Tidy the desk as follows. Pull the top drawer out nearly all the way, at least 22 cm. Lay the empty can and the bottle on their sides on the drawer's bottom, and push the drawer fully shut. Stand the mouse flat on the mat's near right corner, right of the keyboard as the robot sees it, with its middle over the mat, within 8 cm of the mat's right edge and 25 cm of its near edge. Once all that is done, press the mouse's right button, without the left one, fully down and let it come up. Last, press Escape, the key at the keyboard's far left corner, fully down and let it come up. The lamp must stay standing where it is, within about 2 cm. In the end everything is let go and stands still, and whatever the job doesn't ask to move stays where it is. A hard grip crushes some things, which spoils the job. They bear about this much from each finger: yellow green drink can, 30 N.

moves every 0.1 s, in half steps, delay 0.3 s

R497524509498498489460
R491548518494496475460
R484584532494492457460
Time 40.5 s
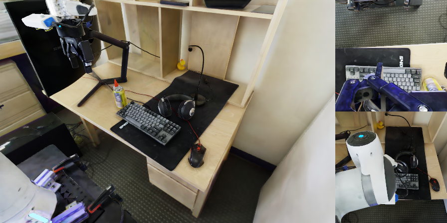C540 R424570385499599487420508560088e382482286

R476612542494490445460
R467634550500484442460
R462646552506478443460
R456650552511472453460
R452652551514468462461
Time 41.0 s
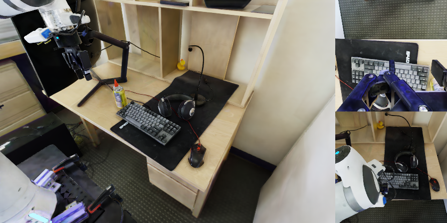C540 R421583391524596484421529555048e381482291

R446650549516466478470
R441650547516466491480
R433648544515468505489
R423648542512470515500
R413648541510472525500
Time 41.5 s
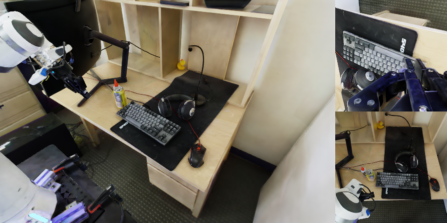C540 R411611399549587500420545540001e386482306

R403648537508472531500
R395644538507474534500
R391642541504476536500
R386640544503478533500
R381640546501478532500
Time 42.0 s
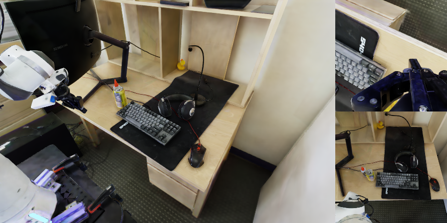C540 R396636404538591516409534523000e398487328

R379640547502480529500
R379640552503480527500
R384642556506482524500
R388644562507486522500
R400650570511488517500
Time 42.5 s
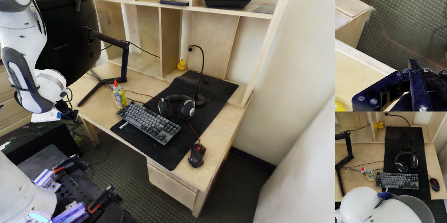C540 R375659409519596522402517508000e408503351

R410654578515488512500
R433654584522484499500
R453654589526482488500
R479654592532478476500
R498654595536476464500
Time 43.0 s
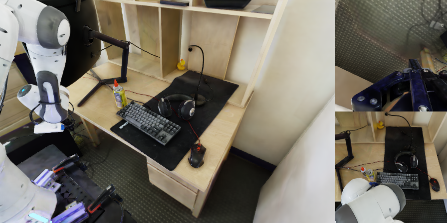C540 R358683418507595530400509497000e407527369

R534648595539478457500
R560640594539484450500
R594616587535494449500
R617596581533504450500
R637568567527512450500
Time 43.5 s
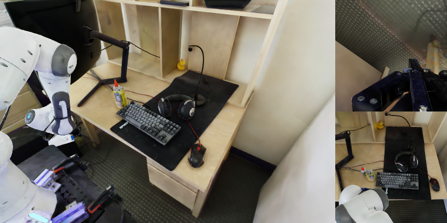C540 R360709431522584550406532486000e397552378

R652546557522516451500
R659524536517518449500
R665508520510520444500
R663492502505522440500
R661480490501522439500
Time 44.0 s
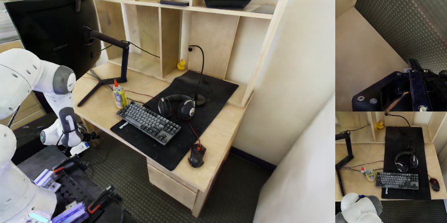C540 R385723440549564559421561499000e390570378

R656468480495524437500
R654458473492524435500
R651446465488526434500e479544488
R648438462486528433500e481546487
R640428461483530436500
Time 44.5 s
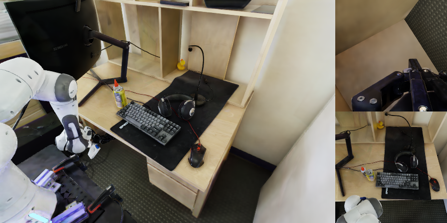C540 R417720437577541549449585509000e389579377

R631424462482532438500
R616426468483532447500
R603430474485532454500
R580442478486530463500
R567452480487528470500
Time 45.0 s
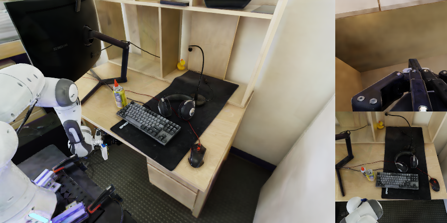C540 R443707429595512531486599507000e389585376

R542470485492520480500
R524482492496512488500
R512490496496508492500
R506492496498506495500
R506492496498506495500
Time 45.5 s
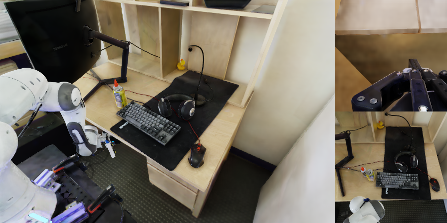C540 R455700426598498518502600502000e391588374

R505492498498506495500
R505494498499504497500
hold
hold
hold
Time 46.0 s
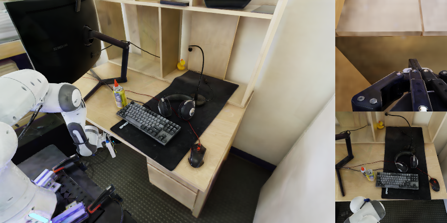C540 R455699425599496517504600501000e391589374

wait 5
R512498496
R525496490
R537496481
R542496477
R538498478
R533498480
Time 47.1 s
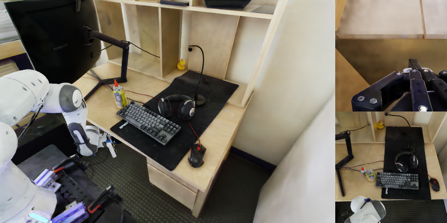C540 R458699424599495514505600500000e392590374

R524498485503494503500
R520498490503492503500
R520498492503492503500
R522498493502492505500
R528498480504500506500
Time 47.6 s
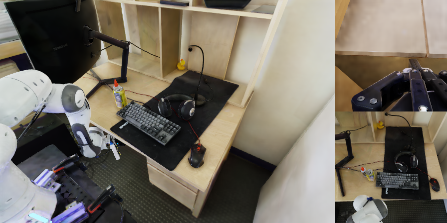C540 R464698419599494512507600499000e395590374

R533500467504506506500
R544500456505510504500
R553500443503514503500
R550500437503514503500
R547500434503516503500
R542500426502516505500
R539502416502516505500
R533502408502516505500
R528502400503516503500
R525502396503516503500
R522502393503516503500
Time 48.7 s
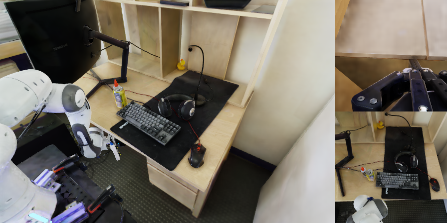C540 R463699419599494513506600499000e395589374

R522502393503516503500
R524502394501516503500
R523502396501514503500
R525502396501514503500
R528502404503514503500
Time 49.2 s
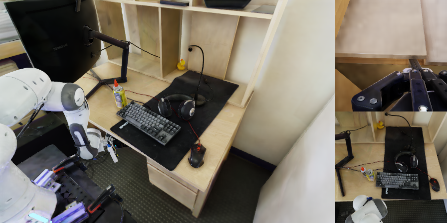C540 R460699414599494512506600499000e394588375

R535502410503514503500
R539502416503514503500
R539502421502514501500
R541502421502514501500
R541502421502514501500
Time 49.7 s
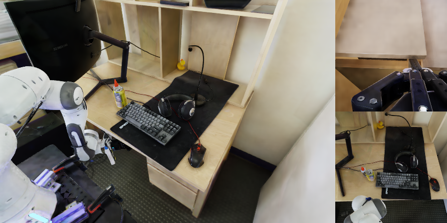C540 R458699411599495512506600499000e393587375

R541502421502514501500
R541502421502514501500
R517500466502506501500
R493500508500500500500
R497500520
R504500531
R516502525
R529504515
R532506499
R532506488
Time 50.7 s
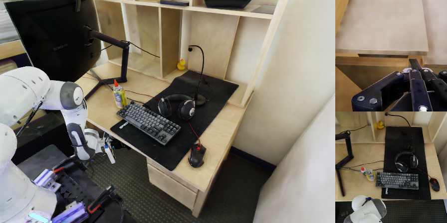C540 R459698414599494511506600499000e394587375

R517510470492502504500
R503514452488506504500
R484514439478510507500
R473514427469514508500
R459514407459518519500
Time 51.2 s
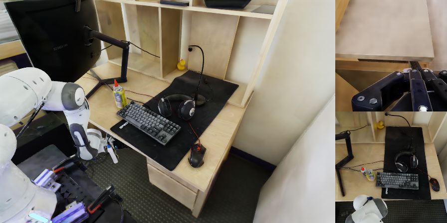C540 R463697412599493509508600497000e395587375

R452510393451520529500e501420520
R444502384440518548500e522368527
R442496379431518567500
R441480374422516568500
R443466369415516563500
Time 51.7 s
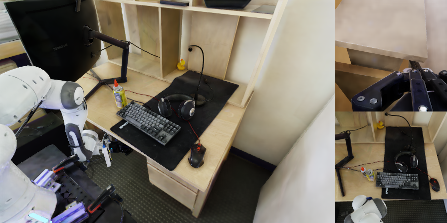C540 R455702401600503502498596473000e396582376

R443450364418520551500
R443438362420522539500
R447430364432528524500
R449434371441532517500
R453444383459534508500
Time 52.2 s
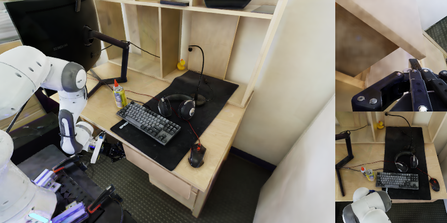C540 R444702385592533481463565434000e403565378

R458456393471536502500
R466468407492538493500
R471476417508538484500
R475484429522538476500e497500501
R478492437530536470500
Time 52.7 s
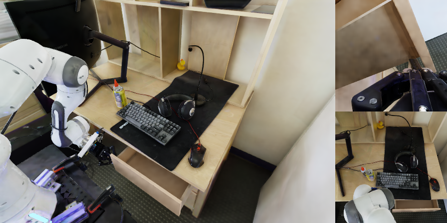C540 R435695369583532454444545430000e406560378

R479496446528530470500
R484500451525526471500
R488500462519518477500
R492502469512512485500
R492504469506508489500
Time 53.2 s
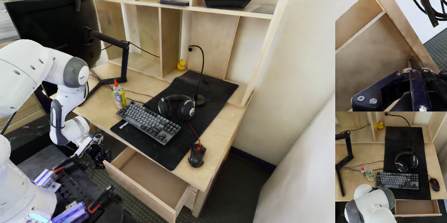C540 R431693361577529443439560448000e407560378

R492504469505506491500
R492504469503504492500
R492504469503504492500
R492504469503504492500
R492504469503504492500
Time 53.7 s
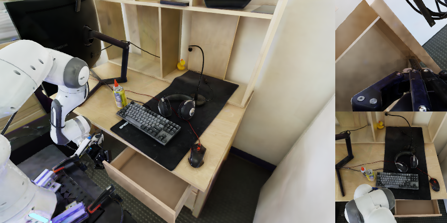C540 R431693361576529442439564453000e406560378

R486498497501498496500
R482492525500492500500
R471486538501488498500
R465480549501484496500
R465482549494480504500
R467488543484478514500
R470494542473472527500
R474500544466468536500
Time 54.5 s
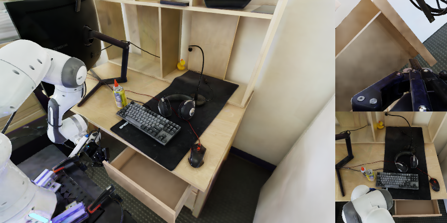C540 R425693366578530446441563449000e403560378

R470498547462460541500
R463496548459454543500
R447486551465448545500
R436476553470442547500
R431468556480440555500
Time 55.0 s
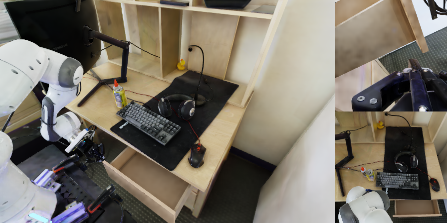C540 R418694373581536453442536427000e400559379

R433460556488442562500
R451460546492444563500e541362470
R468460535494444564500e554360462
R483464517495440562500
R487466502495438560500
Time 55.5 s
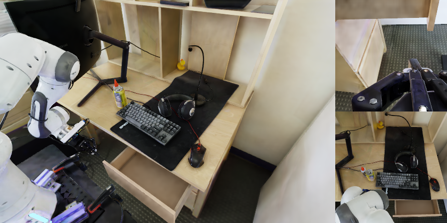C540 R403693386578557473463507407000e402550377

R490460486493436559500
R491454478494436557500
R499430478497434554500
R503410480501432549500
R512370485508428537500
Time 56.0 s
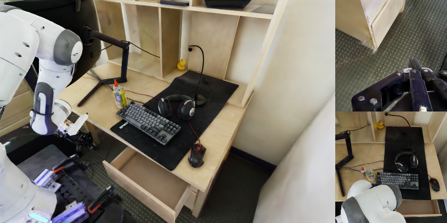C540 R399691392557582496499496400000e413532370

R517338487515424524500
R520314490521424506500
R524300494525426490500
R528298499528432476540
R531300507529438468540
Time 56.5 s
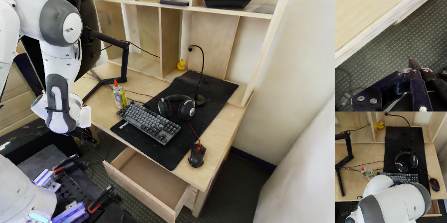C540 R402674396532592521541506409000e421512354

R538308518530444464540
R544318526529450462540
R550330537527456461540
R554342545527460461540
R556368563524464464540
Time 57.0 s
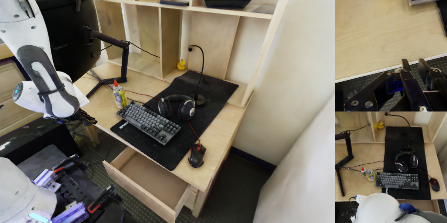C540 R408641407534579551574512434029e407490332

R558394574519466466540
R555446582513476477533
R554490586507484486524
R543532569500490494516
R533562557496494501507
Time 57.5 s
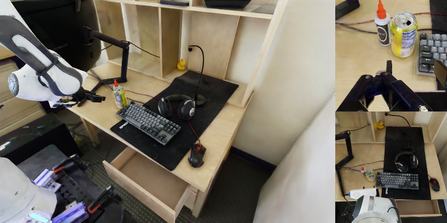C540 R418616423536559572589502454073e398484319

R518564532492498504500
R510554514492498504500
R502536501494498504500
R498522493
R500514489
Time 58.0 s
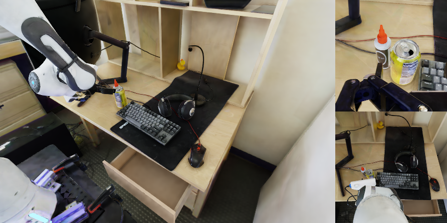C540 R424619434537556574590499456088e405486326

R498512487
R498512487
R498512487
R496508488
R495504490
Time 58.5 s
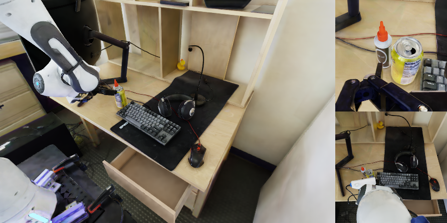C540 R425620435536557574590499457088e407488328

R495502492
R495498496
R499496497
R498494499
R500494500
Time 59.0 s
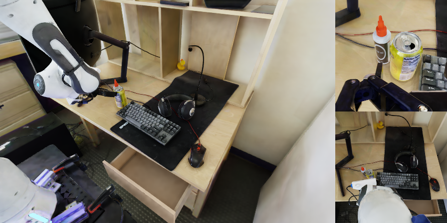C540 R424622434535558573591499457088e408488329

R500494500
R500494500
R500494500
R500494500
R500494500
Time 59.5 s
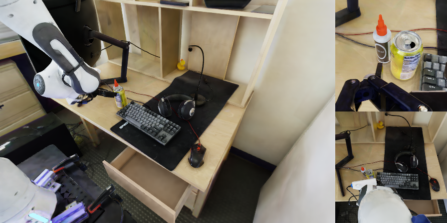C540 R424622434535558574590500457088e408488329

hold
hold
hold
hold
hold
hold
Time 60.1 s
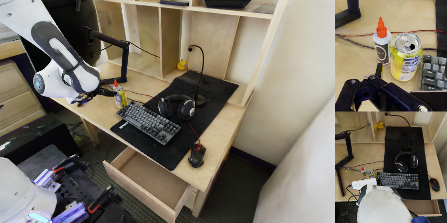C540 R425621433535558574590500457088e409489330

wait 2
R512520526
R522538551
R532558577
R539578599
R537584597
R534586589
R524568564
R515550546
R510532531
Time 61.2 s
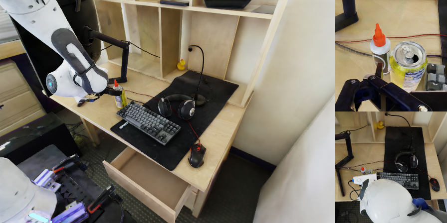C540 R430628444535558574590502456088e415494336

R506520524500498494500
R506516519500498494500
R507514517500498494500
R505516515
R505514510
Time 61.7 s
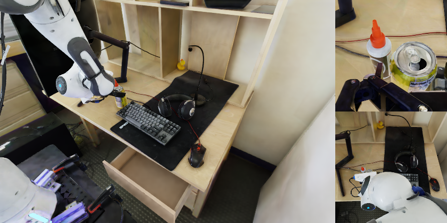C540 R431632448534558574590502457088e420499342

R502510505498500499477
R501504503498500499477
R501498498500500500480
R501494496500502500490
R499494496
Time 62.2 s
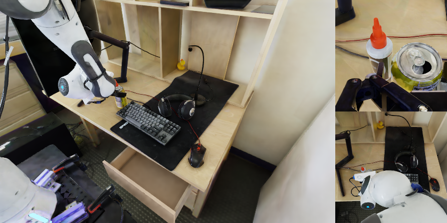C540 R432634450535558574591499458075e421501344

R500494494e508496490
R501484496e505492487
R501474498
R499460491
R495444483
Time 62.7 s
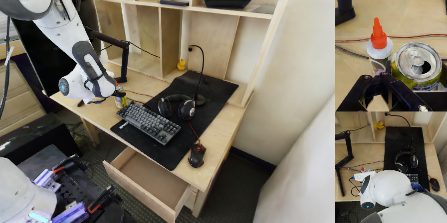C540 R432634450535558574591500458066e421501344

R490436475
R486434463
R488448462
R491464465
R496480471
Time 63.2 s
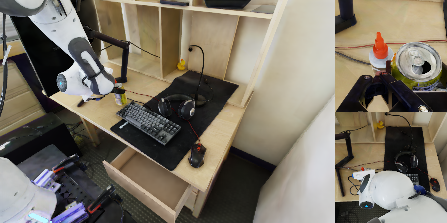C540 R431628451536557574590500457066e420498341

R496490475
R495494479
R495494483
R497492490
R498492495
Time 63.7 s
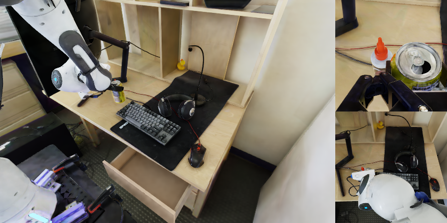C540 R431624448536557574590499457066e417495337

R498496499
hold
hold
R501502503
R501502503
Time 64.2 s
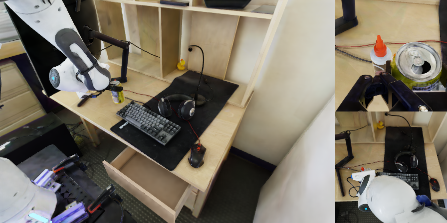C540 R430623446536558573590499457066e416493336

R501502503
R501502503
R501502503
R501502503
R501502503
R501502504
R499502504
R499502504
R499502504
R499502504
R499502504
R499502504
R496484492503510503500
R494466481504520506500
R492442463509534510500
R492420446513544511500
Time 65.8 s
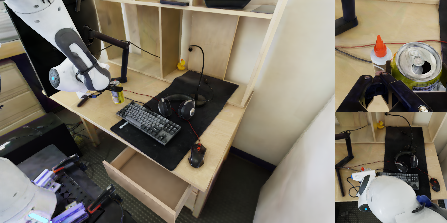C540 R430623446536558573590500456066e415493335

R498408425516554510500
R504404406517562511500
R516410391520568509500
R524418381521570507500
R533432374521572507500
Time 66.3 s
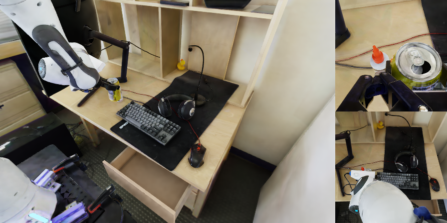C540 R429614441548561564573513433066e408488328

R537444369520574509500
R541456368517574511500
R543466369517574511500
R545478370515574512500
R545486370514574514500
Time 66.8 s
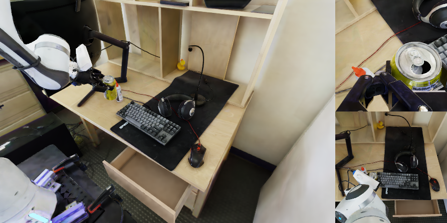C540 R433605423565562544534528410066e394482315

R545496370512572515500
R545502370509572516500
R543510369507572517500
R540516372506574519500
R537522373503574520500
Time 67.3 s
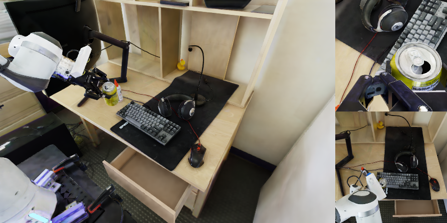C540 R440605403570570517486537408066e387481306

R534528376501572520500
R530534377497572520500
R527538378494572521500
R525540385492568523500
R521544395492564523500
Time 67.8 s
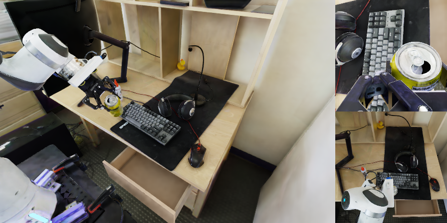C540 R447610384559580490441534427066e387481303

R516542410491556520500
R510540421489550517500
R505526446489534513500
R502514467491520507500
R499504480492510504500
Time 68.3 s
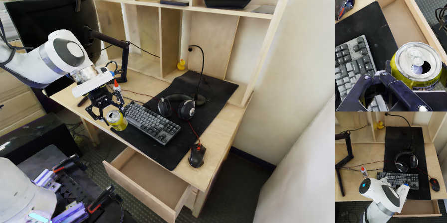C540 R451617367539587469414523455066e390481304

R499500485493506502500
R499498485493504502500
R499498485493504502500
R500498489493502502500
R498500493
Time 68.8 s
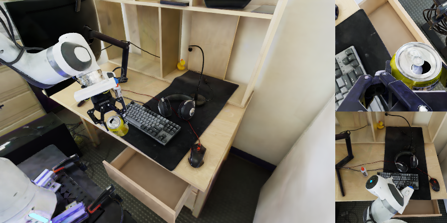C540 R451618364534587466410520461066e393481306

hold
hold
hold
hold
hold
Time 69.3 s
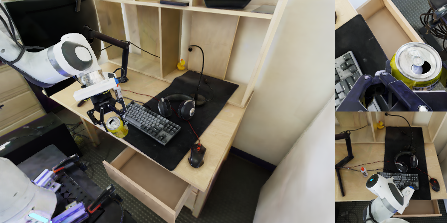C540 R451618363533587463409519462066e393481307

hold
R503508486499512504500
R506518470497524509500
R511532451495540513500
R516544438496552518500
R521556429493564521500
R522564427491572520500
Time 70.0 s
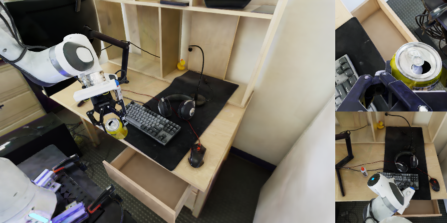C540 R450620359527587459406515469066e396481308

R525574430489578517500
R526580435488580517500
R531588445489580513500
R535594455488578509500
R541598475493570502500
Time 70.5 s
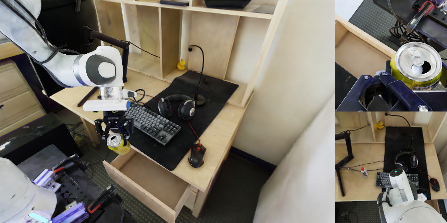C540 R453630345495586450400500510066e409484314

R545600493497564497500
R542602513503546491500
R538602524509530488500
R530600530512518483500
R525596530517512483500
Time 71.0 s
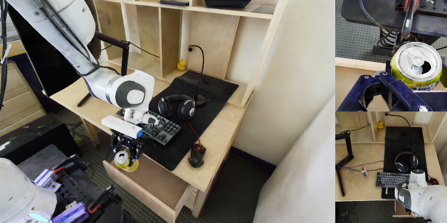C540 R459645339471584454413496549066e427492323

R523588530522508480500
R527582527525506477500
R527572520531504473500
R522566515536504471500
R514554509541504468500
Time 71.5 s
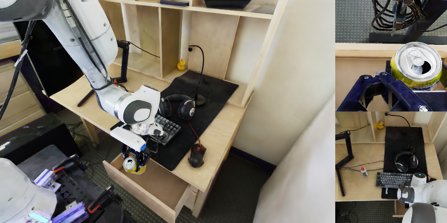C540 R463662346474590465416497554066e437500328

R508546507543504469500
R502538507545504470500
R498536510544504471500
R496534516541504475500
R494534521539504476500
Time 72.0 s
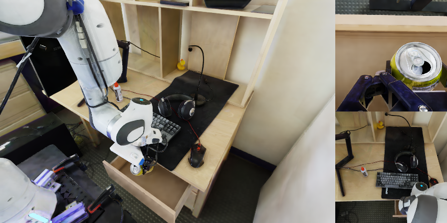C540 R469673349491599488415499553066e443506330

R495532526533504480500
R495528526530504483500
R491530518520504490500e530554524
R492532510510504497500e527546514
R492534504501504503500
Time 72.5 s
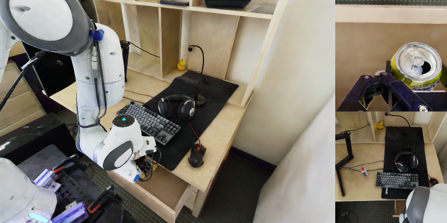C540 R470680351506599509415501553066e448514335

R493534502496502505500
R491536497495502507500
R489538494493500508500
R489530496495500507500
R490520498
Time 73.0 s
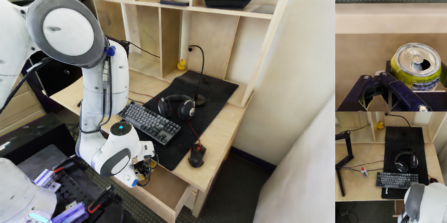C540 R469686351506599508416500555066e451521339

R491510501501500503517
R492504504502500501517
R492500504502500501514
R494496504502502501505
R497496503
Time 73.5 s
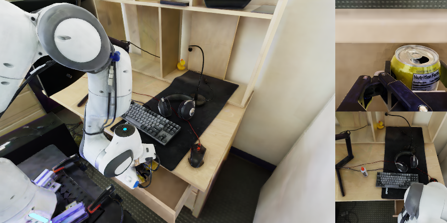C540 R469690350504600505416500554077e452524340

R497496501
R498496499
R501496498
R501496498
R498496499
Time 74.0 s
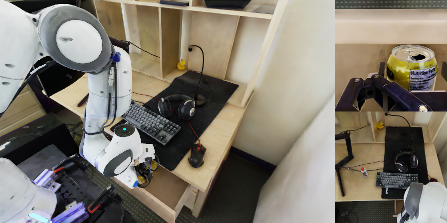C540 R468691351503600506416500555082e452525340

R498496499
R497496501
R497496501
R497496501
R498496499
R500496500
R500496500
R502496501
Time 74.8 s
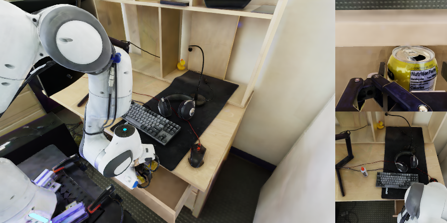C540 R468691350503600506417499555082e452525340

R502496501
R502496501
hold
hold
hold
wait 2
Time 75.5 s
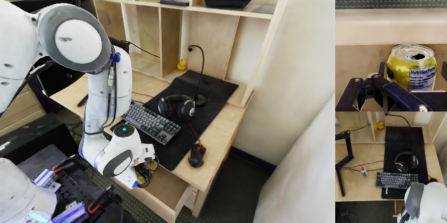C540 R468690351503600506417499555082e452523340

R499486497
R496470499497498501500
R496454494495500502500
R496442492494500504500
R493428491491498507500
R489418490491496507500
R463406497489480507500
R441400504490462505500
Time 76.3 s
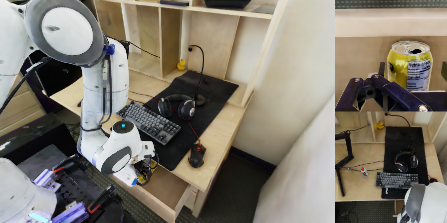C540 R468684350503600505417500555082e448517337

R419392518488444504500
R409388527487432500500
R414388537489424496500
R420392543488422491500
R432400546490422488506
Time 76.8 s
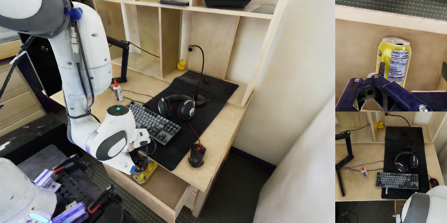C540 R459668353500600500406500534082e436502330

R440406548490422486506
R450414550492422482505
R456420552493422478500
R458424557494422476500
R461428560495424473500
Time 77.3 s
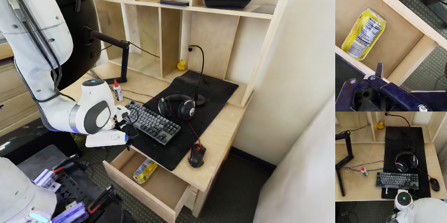C540 R445652363506600497402506484088e417488323

R463432565496424471500
R467434569496426469500
R470436572497426467500
R471436575498426465500
R475436580501426462500
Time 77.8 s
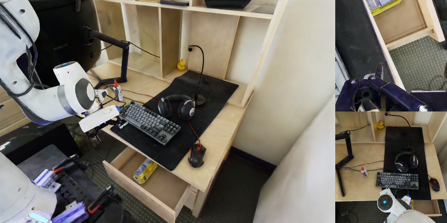C540 R435640374521598502423518438088e405483315

R476438585502428460500
R475440591502428460500
R474440595504430459500
R473442599504430459500
R472444600504430459500
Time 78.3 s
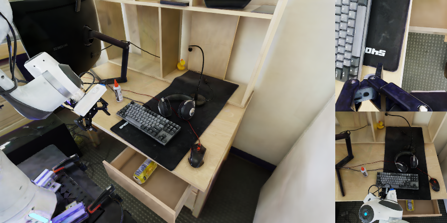C540 R428630385536592516466528410088e398481309

R469448604504432459500
R468450605504430459500
R467454609504430459500
R466458611504430459500
R465464615502432458500
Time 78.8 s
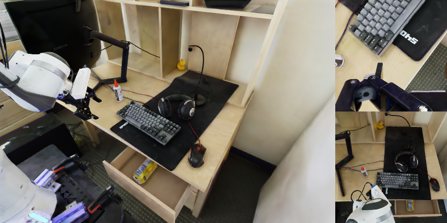C540 R422622399546582535517531406088e394481307

R463474619502432458500
R463488625500432458500
R466498630500432460500
R472518643500434460500
R480534654497436461500
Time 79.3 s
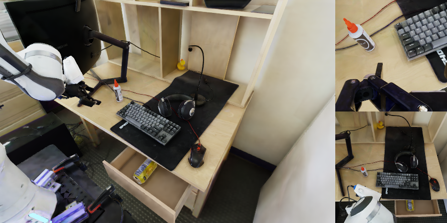C540 R417613415546568557563521425088e394482311

R493556655498450470500
R501574649497464480500
R509582627499480491500
R516582608498490499500
R513564577
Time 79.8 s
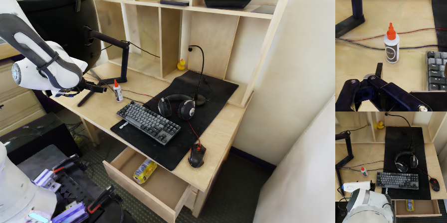C540 R415614436538558572588500453088e398485324

R508544554
R501528539
R498518529
R497514525
R496514522
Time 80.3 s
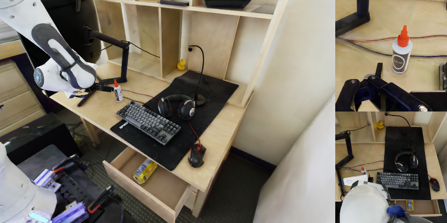C540 R418623446536558573590498457088e403491337

R498514518
R497514514
R497510508
R497504503
hold
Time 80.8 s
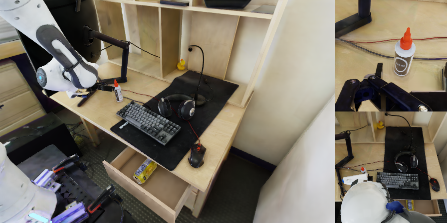C540 R418624449535558573591498458088e404493339

R499496497
R499494497
R499494497
R497494497
R497494497
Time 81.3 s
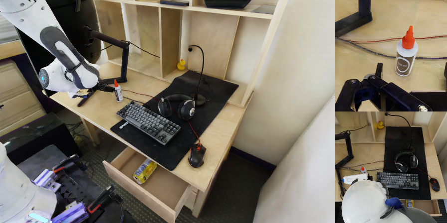C540 R417625449535558573590500457088e404494341

R499494497
R499494497
R499494496
R499496496
R499496496
R499498496
R500500494
R500502494
R500502494
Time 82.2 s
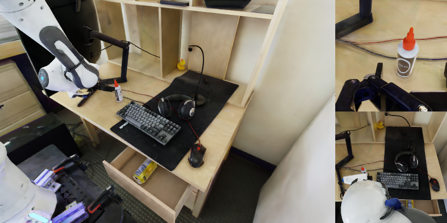C540 R417625450535558574590500457088e404494341

R499500496
hold
hold
hold
hold
hold
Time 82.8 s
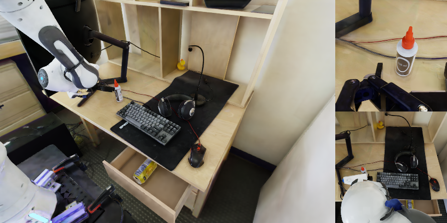C540 R417624449535558574590500457088e404494341

hold
R511520523500500500473
R523540547500500500473
R534560572500500500476
R541578593500500500485
R539584593498498499495
R534582587
R523564566
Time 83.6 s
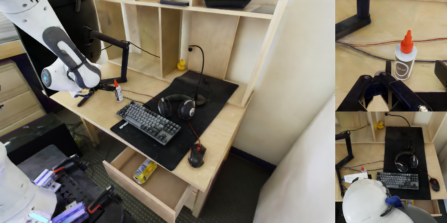C540 R421627454536557574590500457060e406496344

R513546545
R508530531
R505520521
R506516519
R505518517
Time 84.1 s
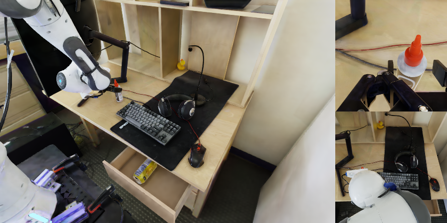C540 R424635462536558573590501456061e409504353

R504518512
R504516508
R501510504500500500460
R499504504499500502460
R496498501500500500462
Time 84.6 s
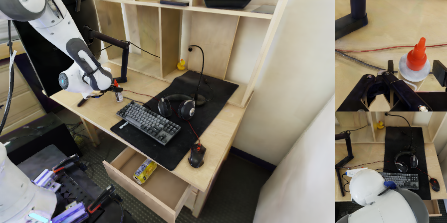C540 R425637464535558574590499457061e410506354

R496494499500500500472
R499494497500500500478
R499494496502500501478
R501484498502502501479
R503474499
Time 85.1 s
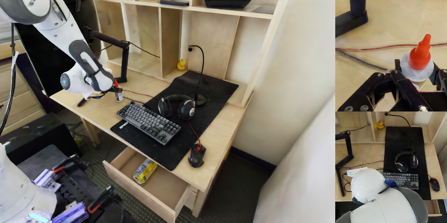C540 R425638465535558573591499458041e411507355

R498456493
R496440488
R493430478
R492426469
R495442466
R499460468
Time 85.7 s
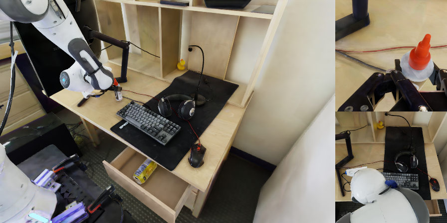C540 R424634465534558574591500458041e410505353

R501474473
R502484477
R503486480
R504486482
R503484486
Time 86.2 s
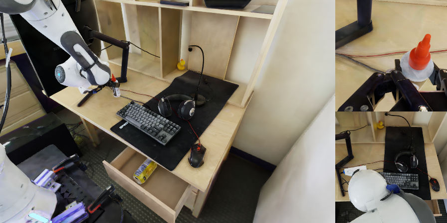C540 R423628463534558574591500459041e409501349

R503486491
R504490495
R503496499
hold
R503502503
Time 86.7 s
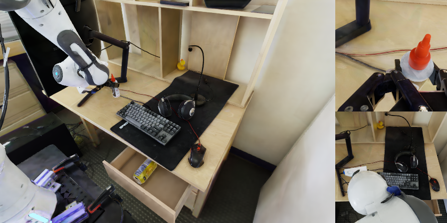C540 R423626461535558573590500457041e408500348

R503504503
R502504505
R501504504
R499504504
R497504503
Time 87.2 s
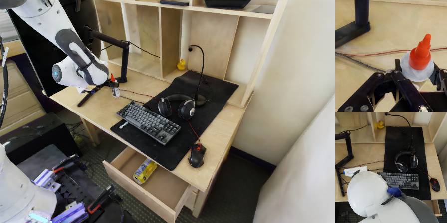C540 R423626461535558573590500457041e408499347

R497504503
R499504504
R499504502
R501504503
R501504503
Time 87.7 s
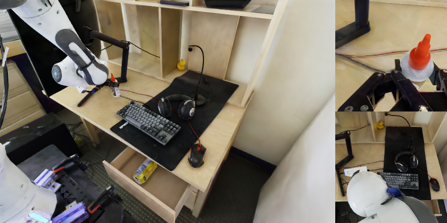C540 R423626461535558574590500457041e408499347

R501504503
hold
hold
R499500504
R499498504
R499498504
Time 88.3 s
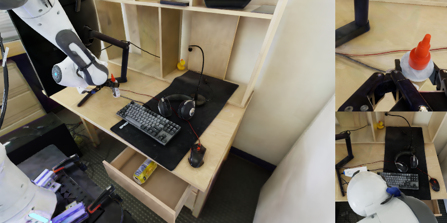C540 R423627461536558573590499457041e408499347

R509490482500512506490
R517482459500524513490
R530468428501538522490
R539454399501548526490
R547442370502558530490
R552434351504564536490
R556440335503568537490
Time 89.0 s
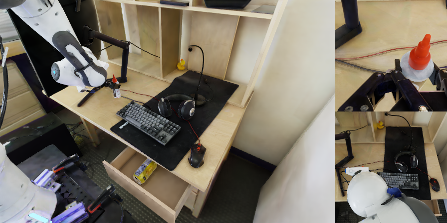C540 R427626457542561567582507443041e407497344

R556448327505570538490
R558464321506572536490
R555478320504572536490
R553490319503574533490
R552500321503572533490
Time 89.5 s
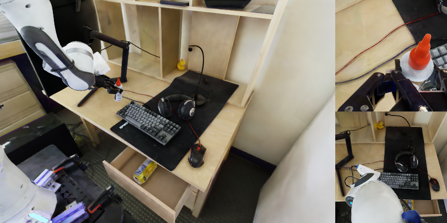C540 R439619433554570546546521414041e405488330

R551506323501572532490
R551512325502570530490
R548516328502570530490
R544520333502570530490
R539524340504570531490
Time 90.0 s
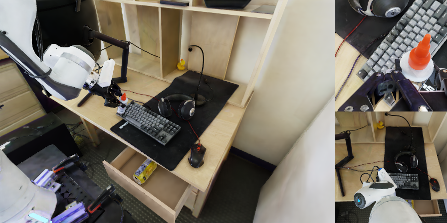C540 R452622402555581517493525403041e403484318

R537524345504568529490
R533526350506568530490
R530526358509570529490
R526528365511570528490
R525528373514570526490
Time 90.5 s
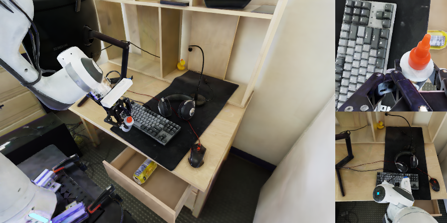C540 R462629372541591491444517419041e404482311

R521530382516570525490
R521532389517570523490
R522534399520572520490
R523538406520572516490
R526540411521572512490
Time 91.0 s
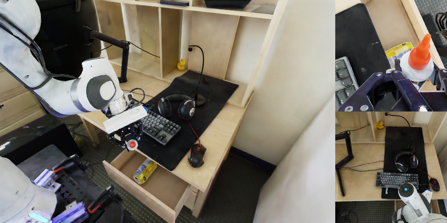C540 R468635347518596480410507456041e408482308

R526540416521574507490
R529538421520574503490
R530536424519574500490
R531536432518574498490
R533536439515572495490
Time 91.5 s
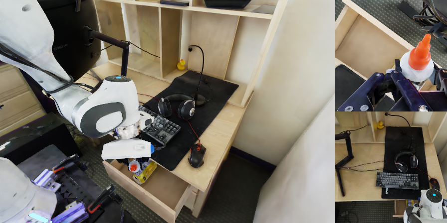C540 R473642330500599487400500506041e414484307

R534544459511562493490
R536550477506550494490
R538562507501530496490
R543570528498514499490
R547576540
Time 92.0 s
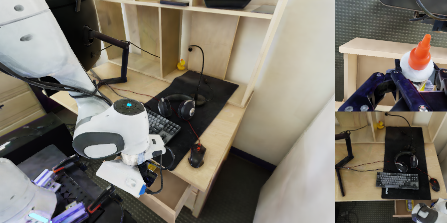C540 R477649319496600497413498550041e423487311

R548578545499500496490
R549574546505500493490
R548570545507500492490
R548562545512500490490
R549556546515500488490
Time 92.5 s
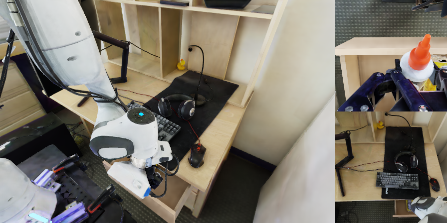C540 R482660326496600497416498555041e435495318

R548554545518500485490
R546552542521498484490
R538554535523498483490
R535556527524498481490
R529558521523498483490
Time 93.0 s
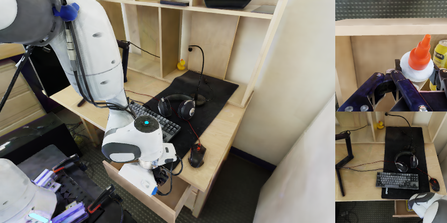C540 R488670335501600504417499555041e448506318

R524558517521498484490
R522554516517498487490
R521550518515498488490
R520544520510498491490
R520540520507498492490
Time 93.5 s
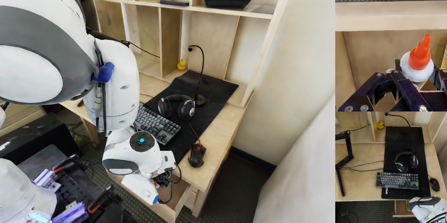C540 R490681337508598515417498556041e461517308

R517534517504496495490
R514532514499496496490
R512536509
R509540505
R507534505
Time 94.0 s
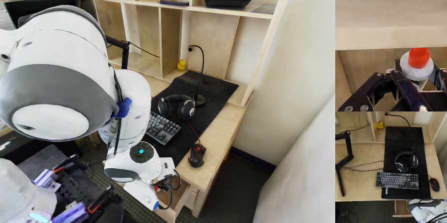C540 R492688338510598518417498556041e467526305

R505526504
R507518505501496496516
R507512505501496496516
R507508505501496496516
R509504505501496496509
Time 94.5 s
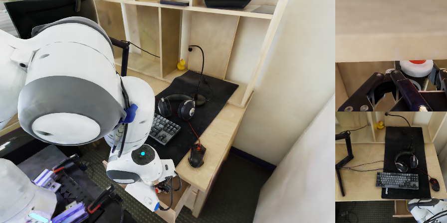C540 R492692338509598517417498556042e468530307

R509500503502496494500
R508498501
R503496499
R501496498
R499496497
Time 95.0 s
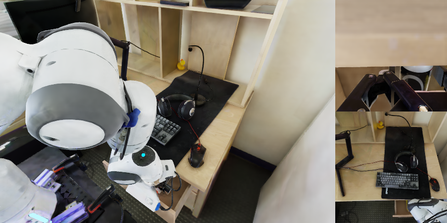C540 R492694339511598518416499555058e469532307

R499496497
R499498497
R497498497
R496498499
R496498501
R496498501
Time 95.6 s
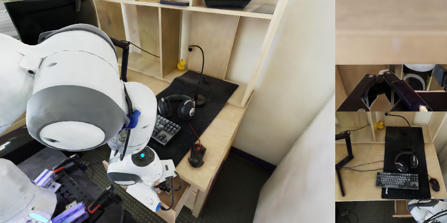C540 R493694339511598518416500554058e469532306

R495498502
R495498502
R497498501
R499496502
R501496503
R501496503
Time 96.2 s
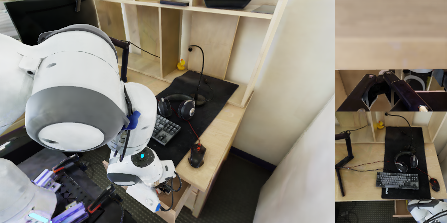C540 R492694339511598518416500554058e469531307

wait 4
R496478494494500504500
R493460489489500507500
R486440484483500513500
R480426480477500515500
R480412480475500516500
R479404482475502516500
R489402471484508522460
R498402459491514524460
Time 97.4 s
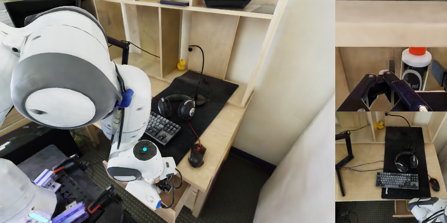C540 R491687336506599511415500553058e463522311

R507408439501516526460
R513414424507518528460
R509422405516518533464
R507426394521518537473
R502452388532520541483
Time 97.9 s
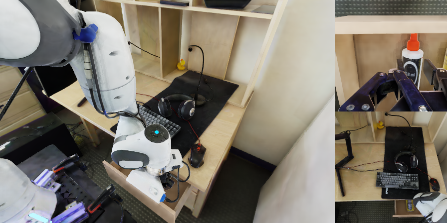C540 R492672329494600506418492556026e451507313

R502478388542524543492
R502520413550524539500
R505554438554524534500
R513584475552520527500
R519604500550518520500
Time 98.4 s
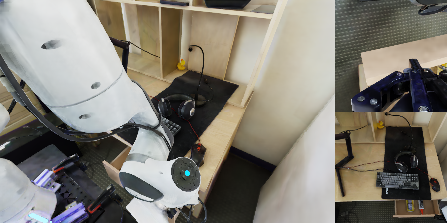C540 R490663304472593524431463563000e450504293

R524608522548518515500
R528604534547518511500
R532592541547518506500
R534582546548518503500
R537566550545516499500
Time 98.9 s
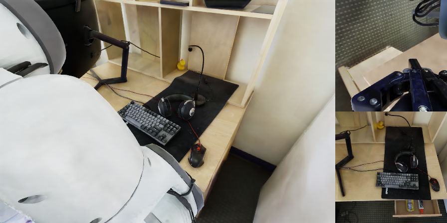C540 R488677298466579551445439557000e458518275

R538556552541516498500
R543540558539516497500
R546530561537516497500
R552518568540518495500
R555510571543520494500
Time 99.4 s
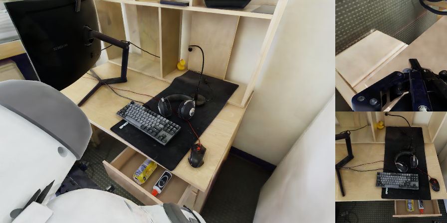C540 R490689304471565571449427546000e462536262

R563508585547524494500
R573508599550530492500
R583506617551534493500
R590506626551536493500
R593506630548538496500e505618498
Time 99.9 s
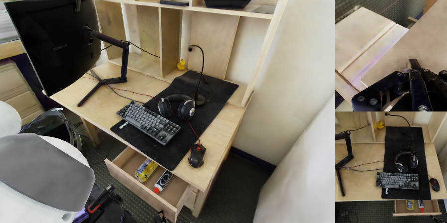C540 R496690314481549585451420535000e462548255

R592506629546538497500e508616507
R590504626540538500500
R589504624535538502500
R588506621532536505500
R587508619527536508500
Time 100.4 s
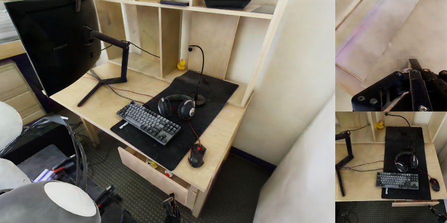C540 R508691334502527596455415525000e461563252

R581510610523534508500e516574549
R576512602517532511500e522560557
R566516588511526510500
R557518578507520509500
R551518565505518508500
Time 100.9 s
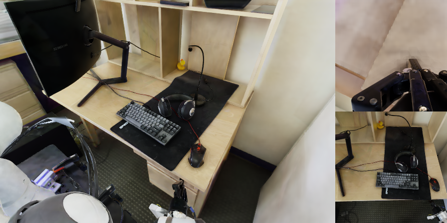C540 R520689353521513597463409520000e463574255

R543518556505516508500e524522558
R538518548504514508500e524516558
R531518543502512507500
R527518537502508505500
R523518532502508505500
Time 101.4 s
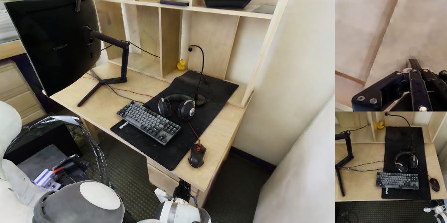C540 R528689363530511595470407520000e465578261

R520518528502508505500e520504552
R520518528502508505500e521502554
R518518528
R514514526
R513510524
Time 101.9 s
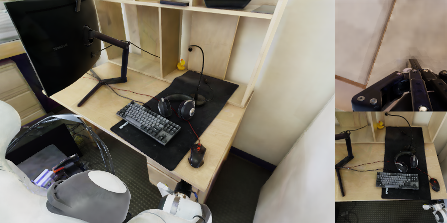C540 R531690366534511593474406521000e467578266

R511510521e520494552
R510510520e519492554
R510508520
R509506522
R510504525
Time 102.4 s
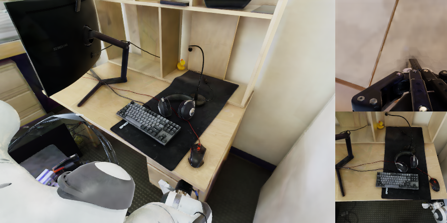C540 R532691368535511593475405521000e469578269

R510504525
R510504525e515496546
R510504525e513496545
R510504525
R510504525
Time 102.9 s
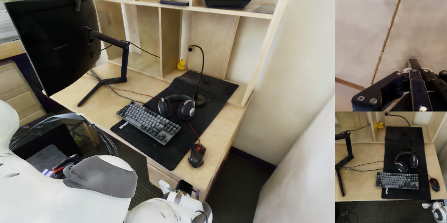C540 R532691368535511593475406521000e470577272

R510504525
R510504525
R510504525
R498508499498496499500
R484510473494494500500
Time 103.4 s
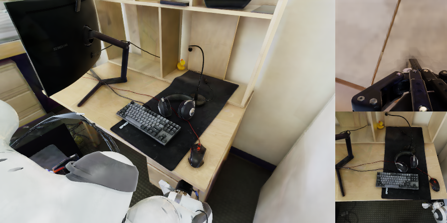C540 R532691368535512593474406521000e470576273

R472518449488488498500
R459522430484482498500
R442518409479472499500e511440510
R429514396474466501500e510426512
R421494378466456505500
R418474368461450507500
R425434373455444511500
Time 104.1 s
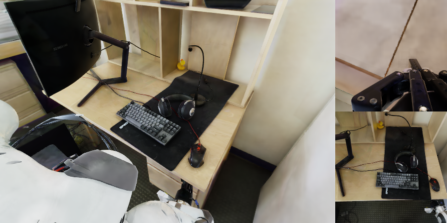C540 R527697354527521594469410530000e471570272

R433402380450442514500
R444366403444442514500
R451342423440442514500
R464322453438446512500
R471314475436448507500
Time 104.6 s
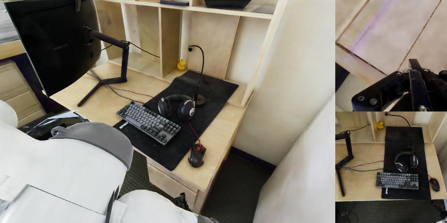C540 R517690327497547588459419542000e470549275

R485314505436454500540
R495320526436458494540
R511334553440460485540
R521348571441462476540
R532368593445464469540
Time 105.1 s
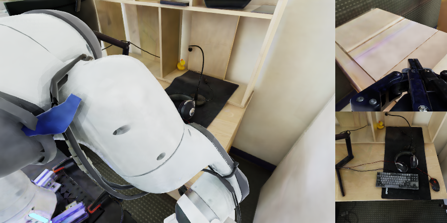C540 R517658321471576558442437552012e461517293

R540384606449466465540
R547404617454468458540
R553420623457468455540
R549456616465468455533
R546486608470470459524
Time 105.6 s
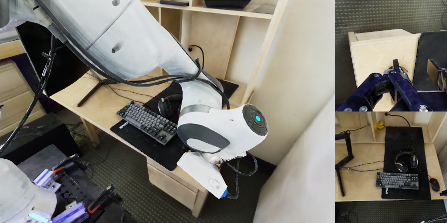C540 R524633338477595521418470549055e445500309

R534526570480482472516
R525554537486492484507
R518552509492500493500
R518540498495504496500
R516522502497504497500
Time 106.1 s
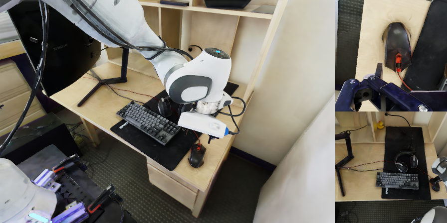C540 R530628357498600503406497535088e439498319

R514508509
R512502515
R512502515
R510502514
R509502510
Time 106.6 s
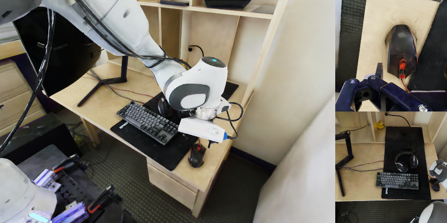C540 R531633355498600501406498535088e441500320

R508504507
R506504502
R503504499
hold
hold
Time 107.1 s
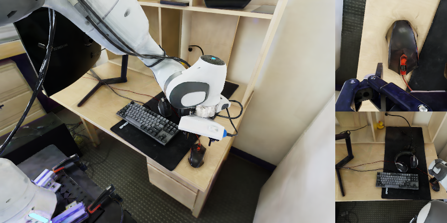C540 R532633357500600501407499536088e441500322

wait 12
R503526503500494500500
R509556505500488500500
R510588508500486500500
R514614507502486501500
R515614505502488501500
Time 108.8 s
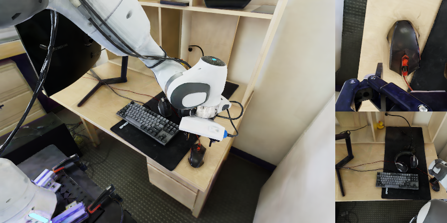C540 R532635357499600500406499535088e443502323

R518602504502492501500
R518572504503494499500
R519546505504496499500
R517524506504496499500
R515512505504496499500
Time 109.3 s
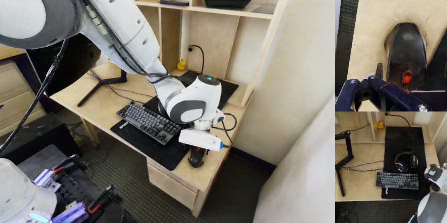C540 R532652357499600499405499531088e449509326

R513508505504496499500
R509510503504496499500
R508510503504496499460
R508510503504496499460
R508510503504496501460
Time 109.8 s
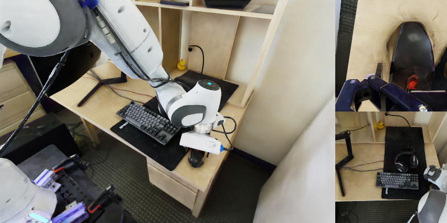C540 R533654357499600499405500531088e451512327

R505508504504498501469
R503506503502500501477
R501506503502500501477
R499506502500500500477
R499506502
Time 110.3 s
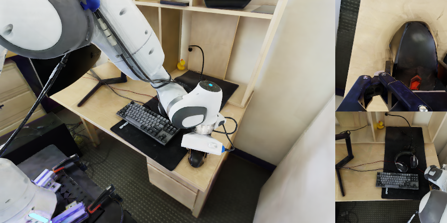C540 R534654358500600500404500529067e451512326

R497506501
R497506501
R497506501
R497506501
R497506501
R497506501
R497506501
R497506501
R497506501
R497506501
R497506501
R497494503
R495482502
R479470505500508500490
R463458508500516500490
R436452513500528500490
R410448514497538501490
R389450513497544501490
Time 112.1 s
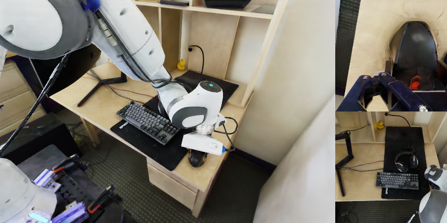C540 R534654358500600501405499530067e450511326

R379456511498546499490
R393468502499542497490
R409478493497536497490
R437488486497526497490
R459494483497518497490
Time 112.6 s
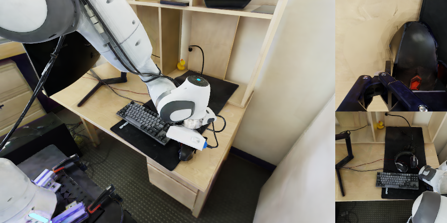C540 R520652364498600502413498550067e445507329

R475496482499512497490
R478498484498510499490
R478500484498508499490
R478502484497508501490
R478502484497508501514
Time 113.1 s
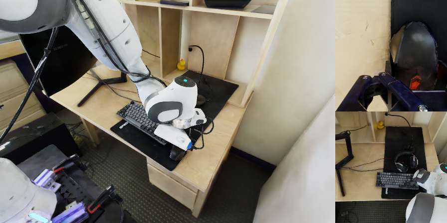C540 R515653364500600502418499557067e442505330

R478502484497506501514
R478502484497506501514
R482500485496506499508
R489494490499506497500
R493488495
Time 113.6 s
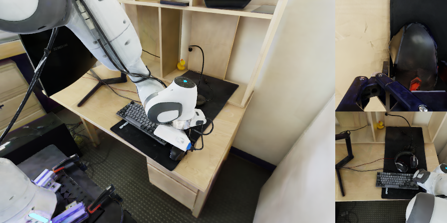C540 R514655363499600502418498557082e442505330

R496486499
R498484499
R498486499
R498490499
R498496499
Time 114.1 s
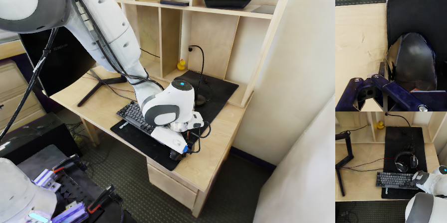C540 R512655362500600501420499560082e442505330

R499482497
R499468497
R504446501
R505428504
R517430512496498505460
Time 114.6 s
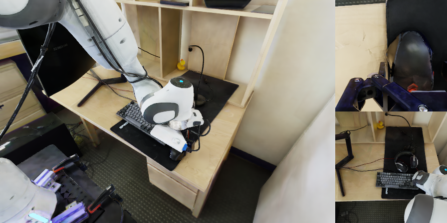C540 R513652362501600502420500560082e439502329

R529438519496498505460
R544460526496498505460
R559482532497498503460
R554508528496498505460
R549528522496500505460
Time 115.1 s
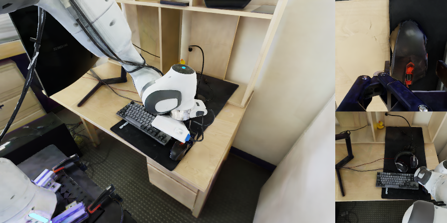C540 R516640365501600502420500560060e436499327

R537536516496500505460
R526534510496500505468
R521528506496500505477
R519520505496500505486
R517516506497500503495
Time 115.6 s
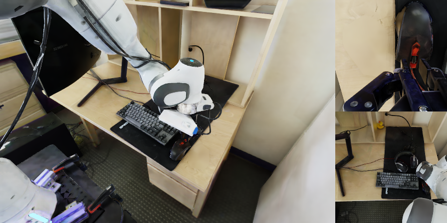C540 R521640368502600502420500560014e437500328

R515514505
R516512504
R512510502
R508506501
R504502499
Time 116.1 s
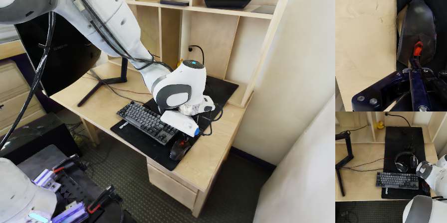C540 R522641369500600501420500560000e439502330

hold
R498496499
R496496501
R496496501
R496496501
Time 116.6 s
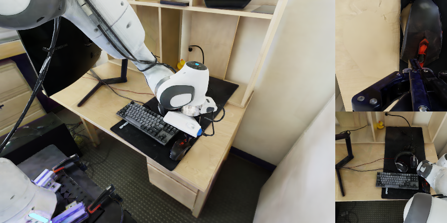C540 R524643369500600500420500560000e441504330

R496496501
R496496501
R496496501
R496496501
R496496501
R496496499
R496496499
R497498497
R495498496
R495500496
R494500498
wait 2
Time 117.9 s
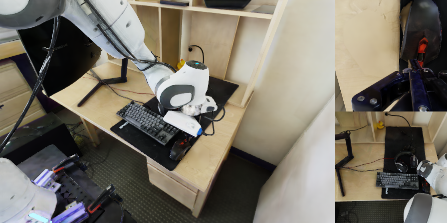C540 R524642369500600500420500560000e440504330

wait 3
R507512505
R510524508
R510534508
R510544508
R512550507
R516550508
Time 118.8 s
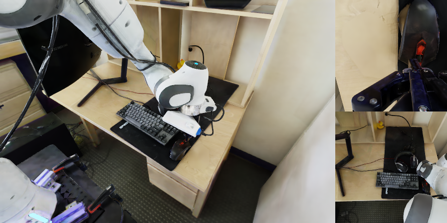C540 R523643369499600500420499560000e440504330

R522546510
R524542511
R525534513
R522532510
R522532510
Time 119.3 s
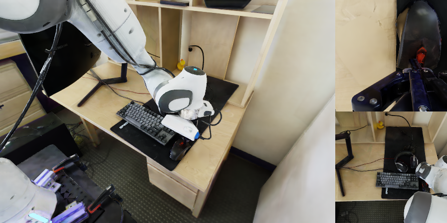C540 R522647368498600499420499559000e442506331

R522532510
R522530510
R522530510
R517530506
R509526503
R503522503
R497518501
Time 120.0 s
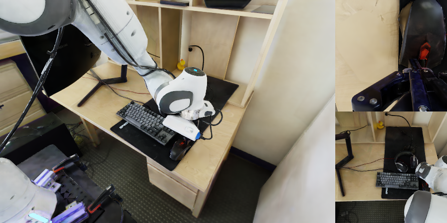C540 R524648369500600500420500559000e443507332

R494516500
R492516497
R497492497
R503468497500500500500
R500452500
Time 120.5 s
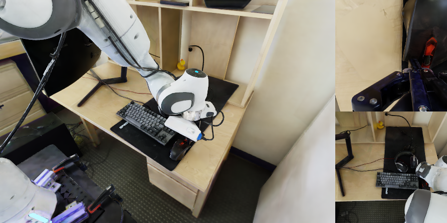C540 R526649370501600501420500560000e444508332

R497436503
R477418517
R456406533
R421404559
R391408578
R360422592
R341434598
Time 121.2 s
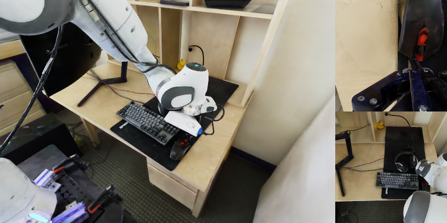C540 R524642376502600502420500560000e440505333

R334448599495502502500
R334458599
R340468600
R347474600
R356478605
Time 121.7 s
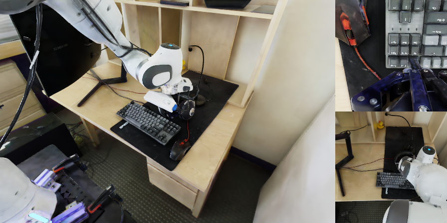C540 R498636399501600502420499560000e428500337

R360482609
R369488614
R377496621496502499500
R395506615
R408512607494502498500
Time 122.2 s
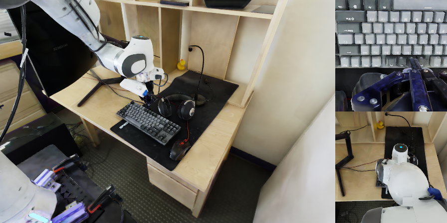C540 R469636422499600503420498560000e419500343

R430512587494502498500
R446508572494502498500
R474498544494502498500
R492490523494502498500
R504482506495502496500
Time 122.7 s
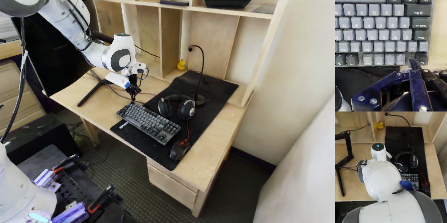C540 R449641442498600503421497561000e414505352

R506478500495500496500
R507476498495500496500
R506476496495500496500
R506478496
R502482494
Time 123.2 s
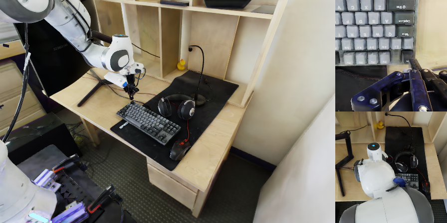C540 R447642445498600503421497561000e413508355

R500486494
R496490494
R496494494
R498498495
R498500493
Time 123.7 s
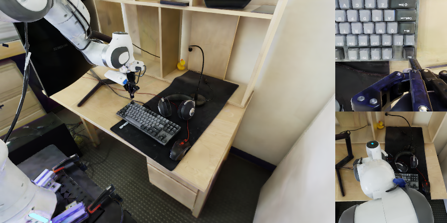C540 R448640445500600501421500562000e413507355

R498502493
R498502493
R499502496
R499500497
hold
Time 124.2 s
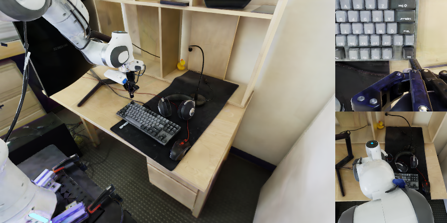C540 R448639445500600500421500562000e413507354

hold
hold
R501500504
R501502504
R501502504
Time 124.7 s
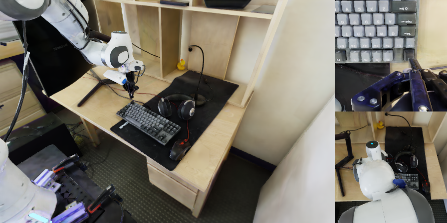C540 R448639444500600500421500562000e412507354

R501502504
R501502504
R501512504
R501522504
R501532504
R500542506
R500546506
R501548509
R501546509
R500542511
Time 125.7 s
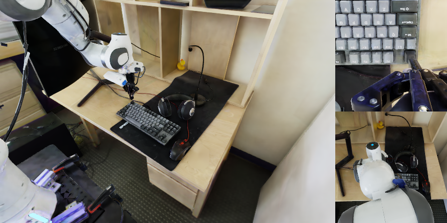C540 R448642444500600501421500562000e413507355

R500532511
R500524513
R500518513
R500516513
R500516513
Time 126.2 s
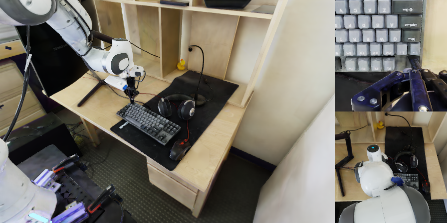C540 R448647443501600501421500562000e413510357

R500516513
R500516513
R500516513
R500516511
R499516508
R499498504
R500478500
R498444499
R497412497
R488376485497498501540
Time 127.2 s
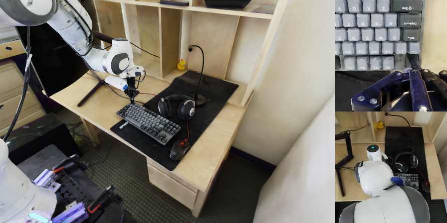C540 R448647444501600501421500562000e413509356

R481352470497498503540
R474356454495500502540
R471372440495500502540
R476414438493500502540
R482450444493500502540
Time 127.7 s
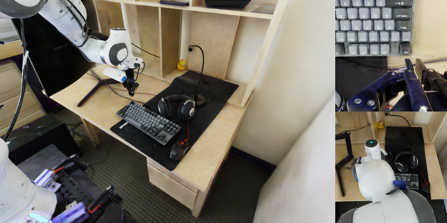C540 R447630446501600503421498561020e411504351

R489476454494500500540
R494488464494502500540
R496490469494502500533
R497486473494502500524
R498484476496500501516
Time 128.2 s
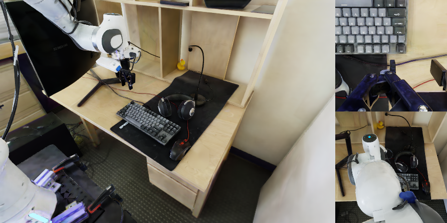C540 R445621442500600503421498561064e409497344

R498484482498500499507
R498488489
R498496495
hold
R499504502
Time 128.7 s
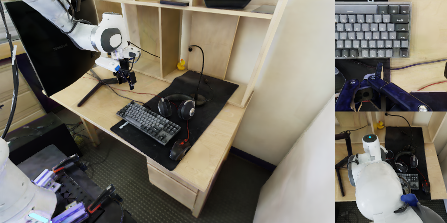C540 R445620439500600501421499561088e408496343

R501506503
R502504505
R502504505
R502504505
R502504505
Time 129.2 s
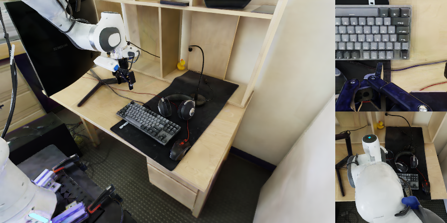C540 R444620438500600500421500561088e408495342

R502504505
R502504505
R502504505
R502504505
R502502505
R504502506
R504500508
R504500508
R502500507
R502500505
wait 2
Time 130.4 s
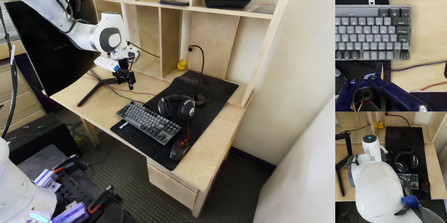C540 R444620438500600500421500561088e408495342

hold
hold
hold
hold
hold
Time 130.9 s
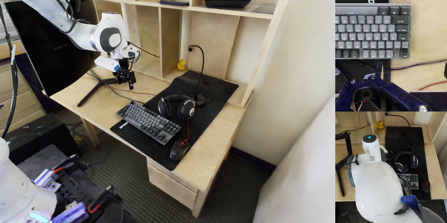C540 R444620439500600501421499561088e408495342

hold
hold
hold
hold
hold
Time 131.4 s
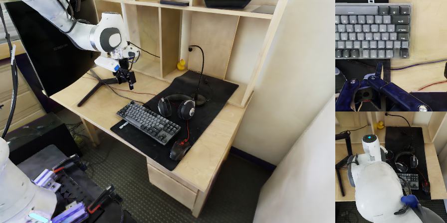C540 R444620439500600501421499561088e408495342

hold
hold
hold
hold
hold
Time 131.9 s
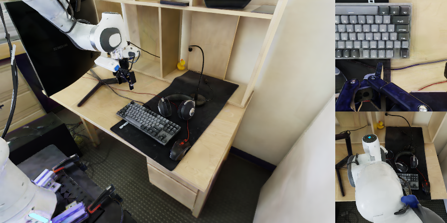C540 R444620439500600501421499561088e408495342

done
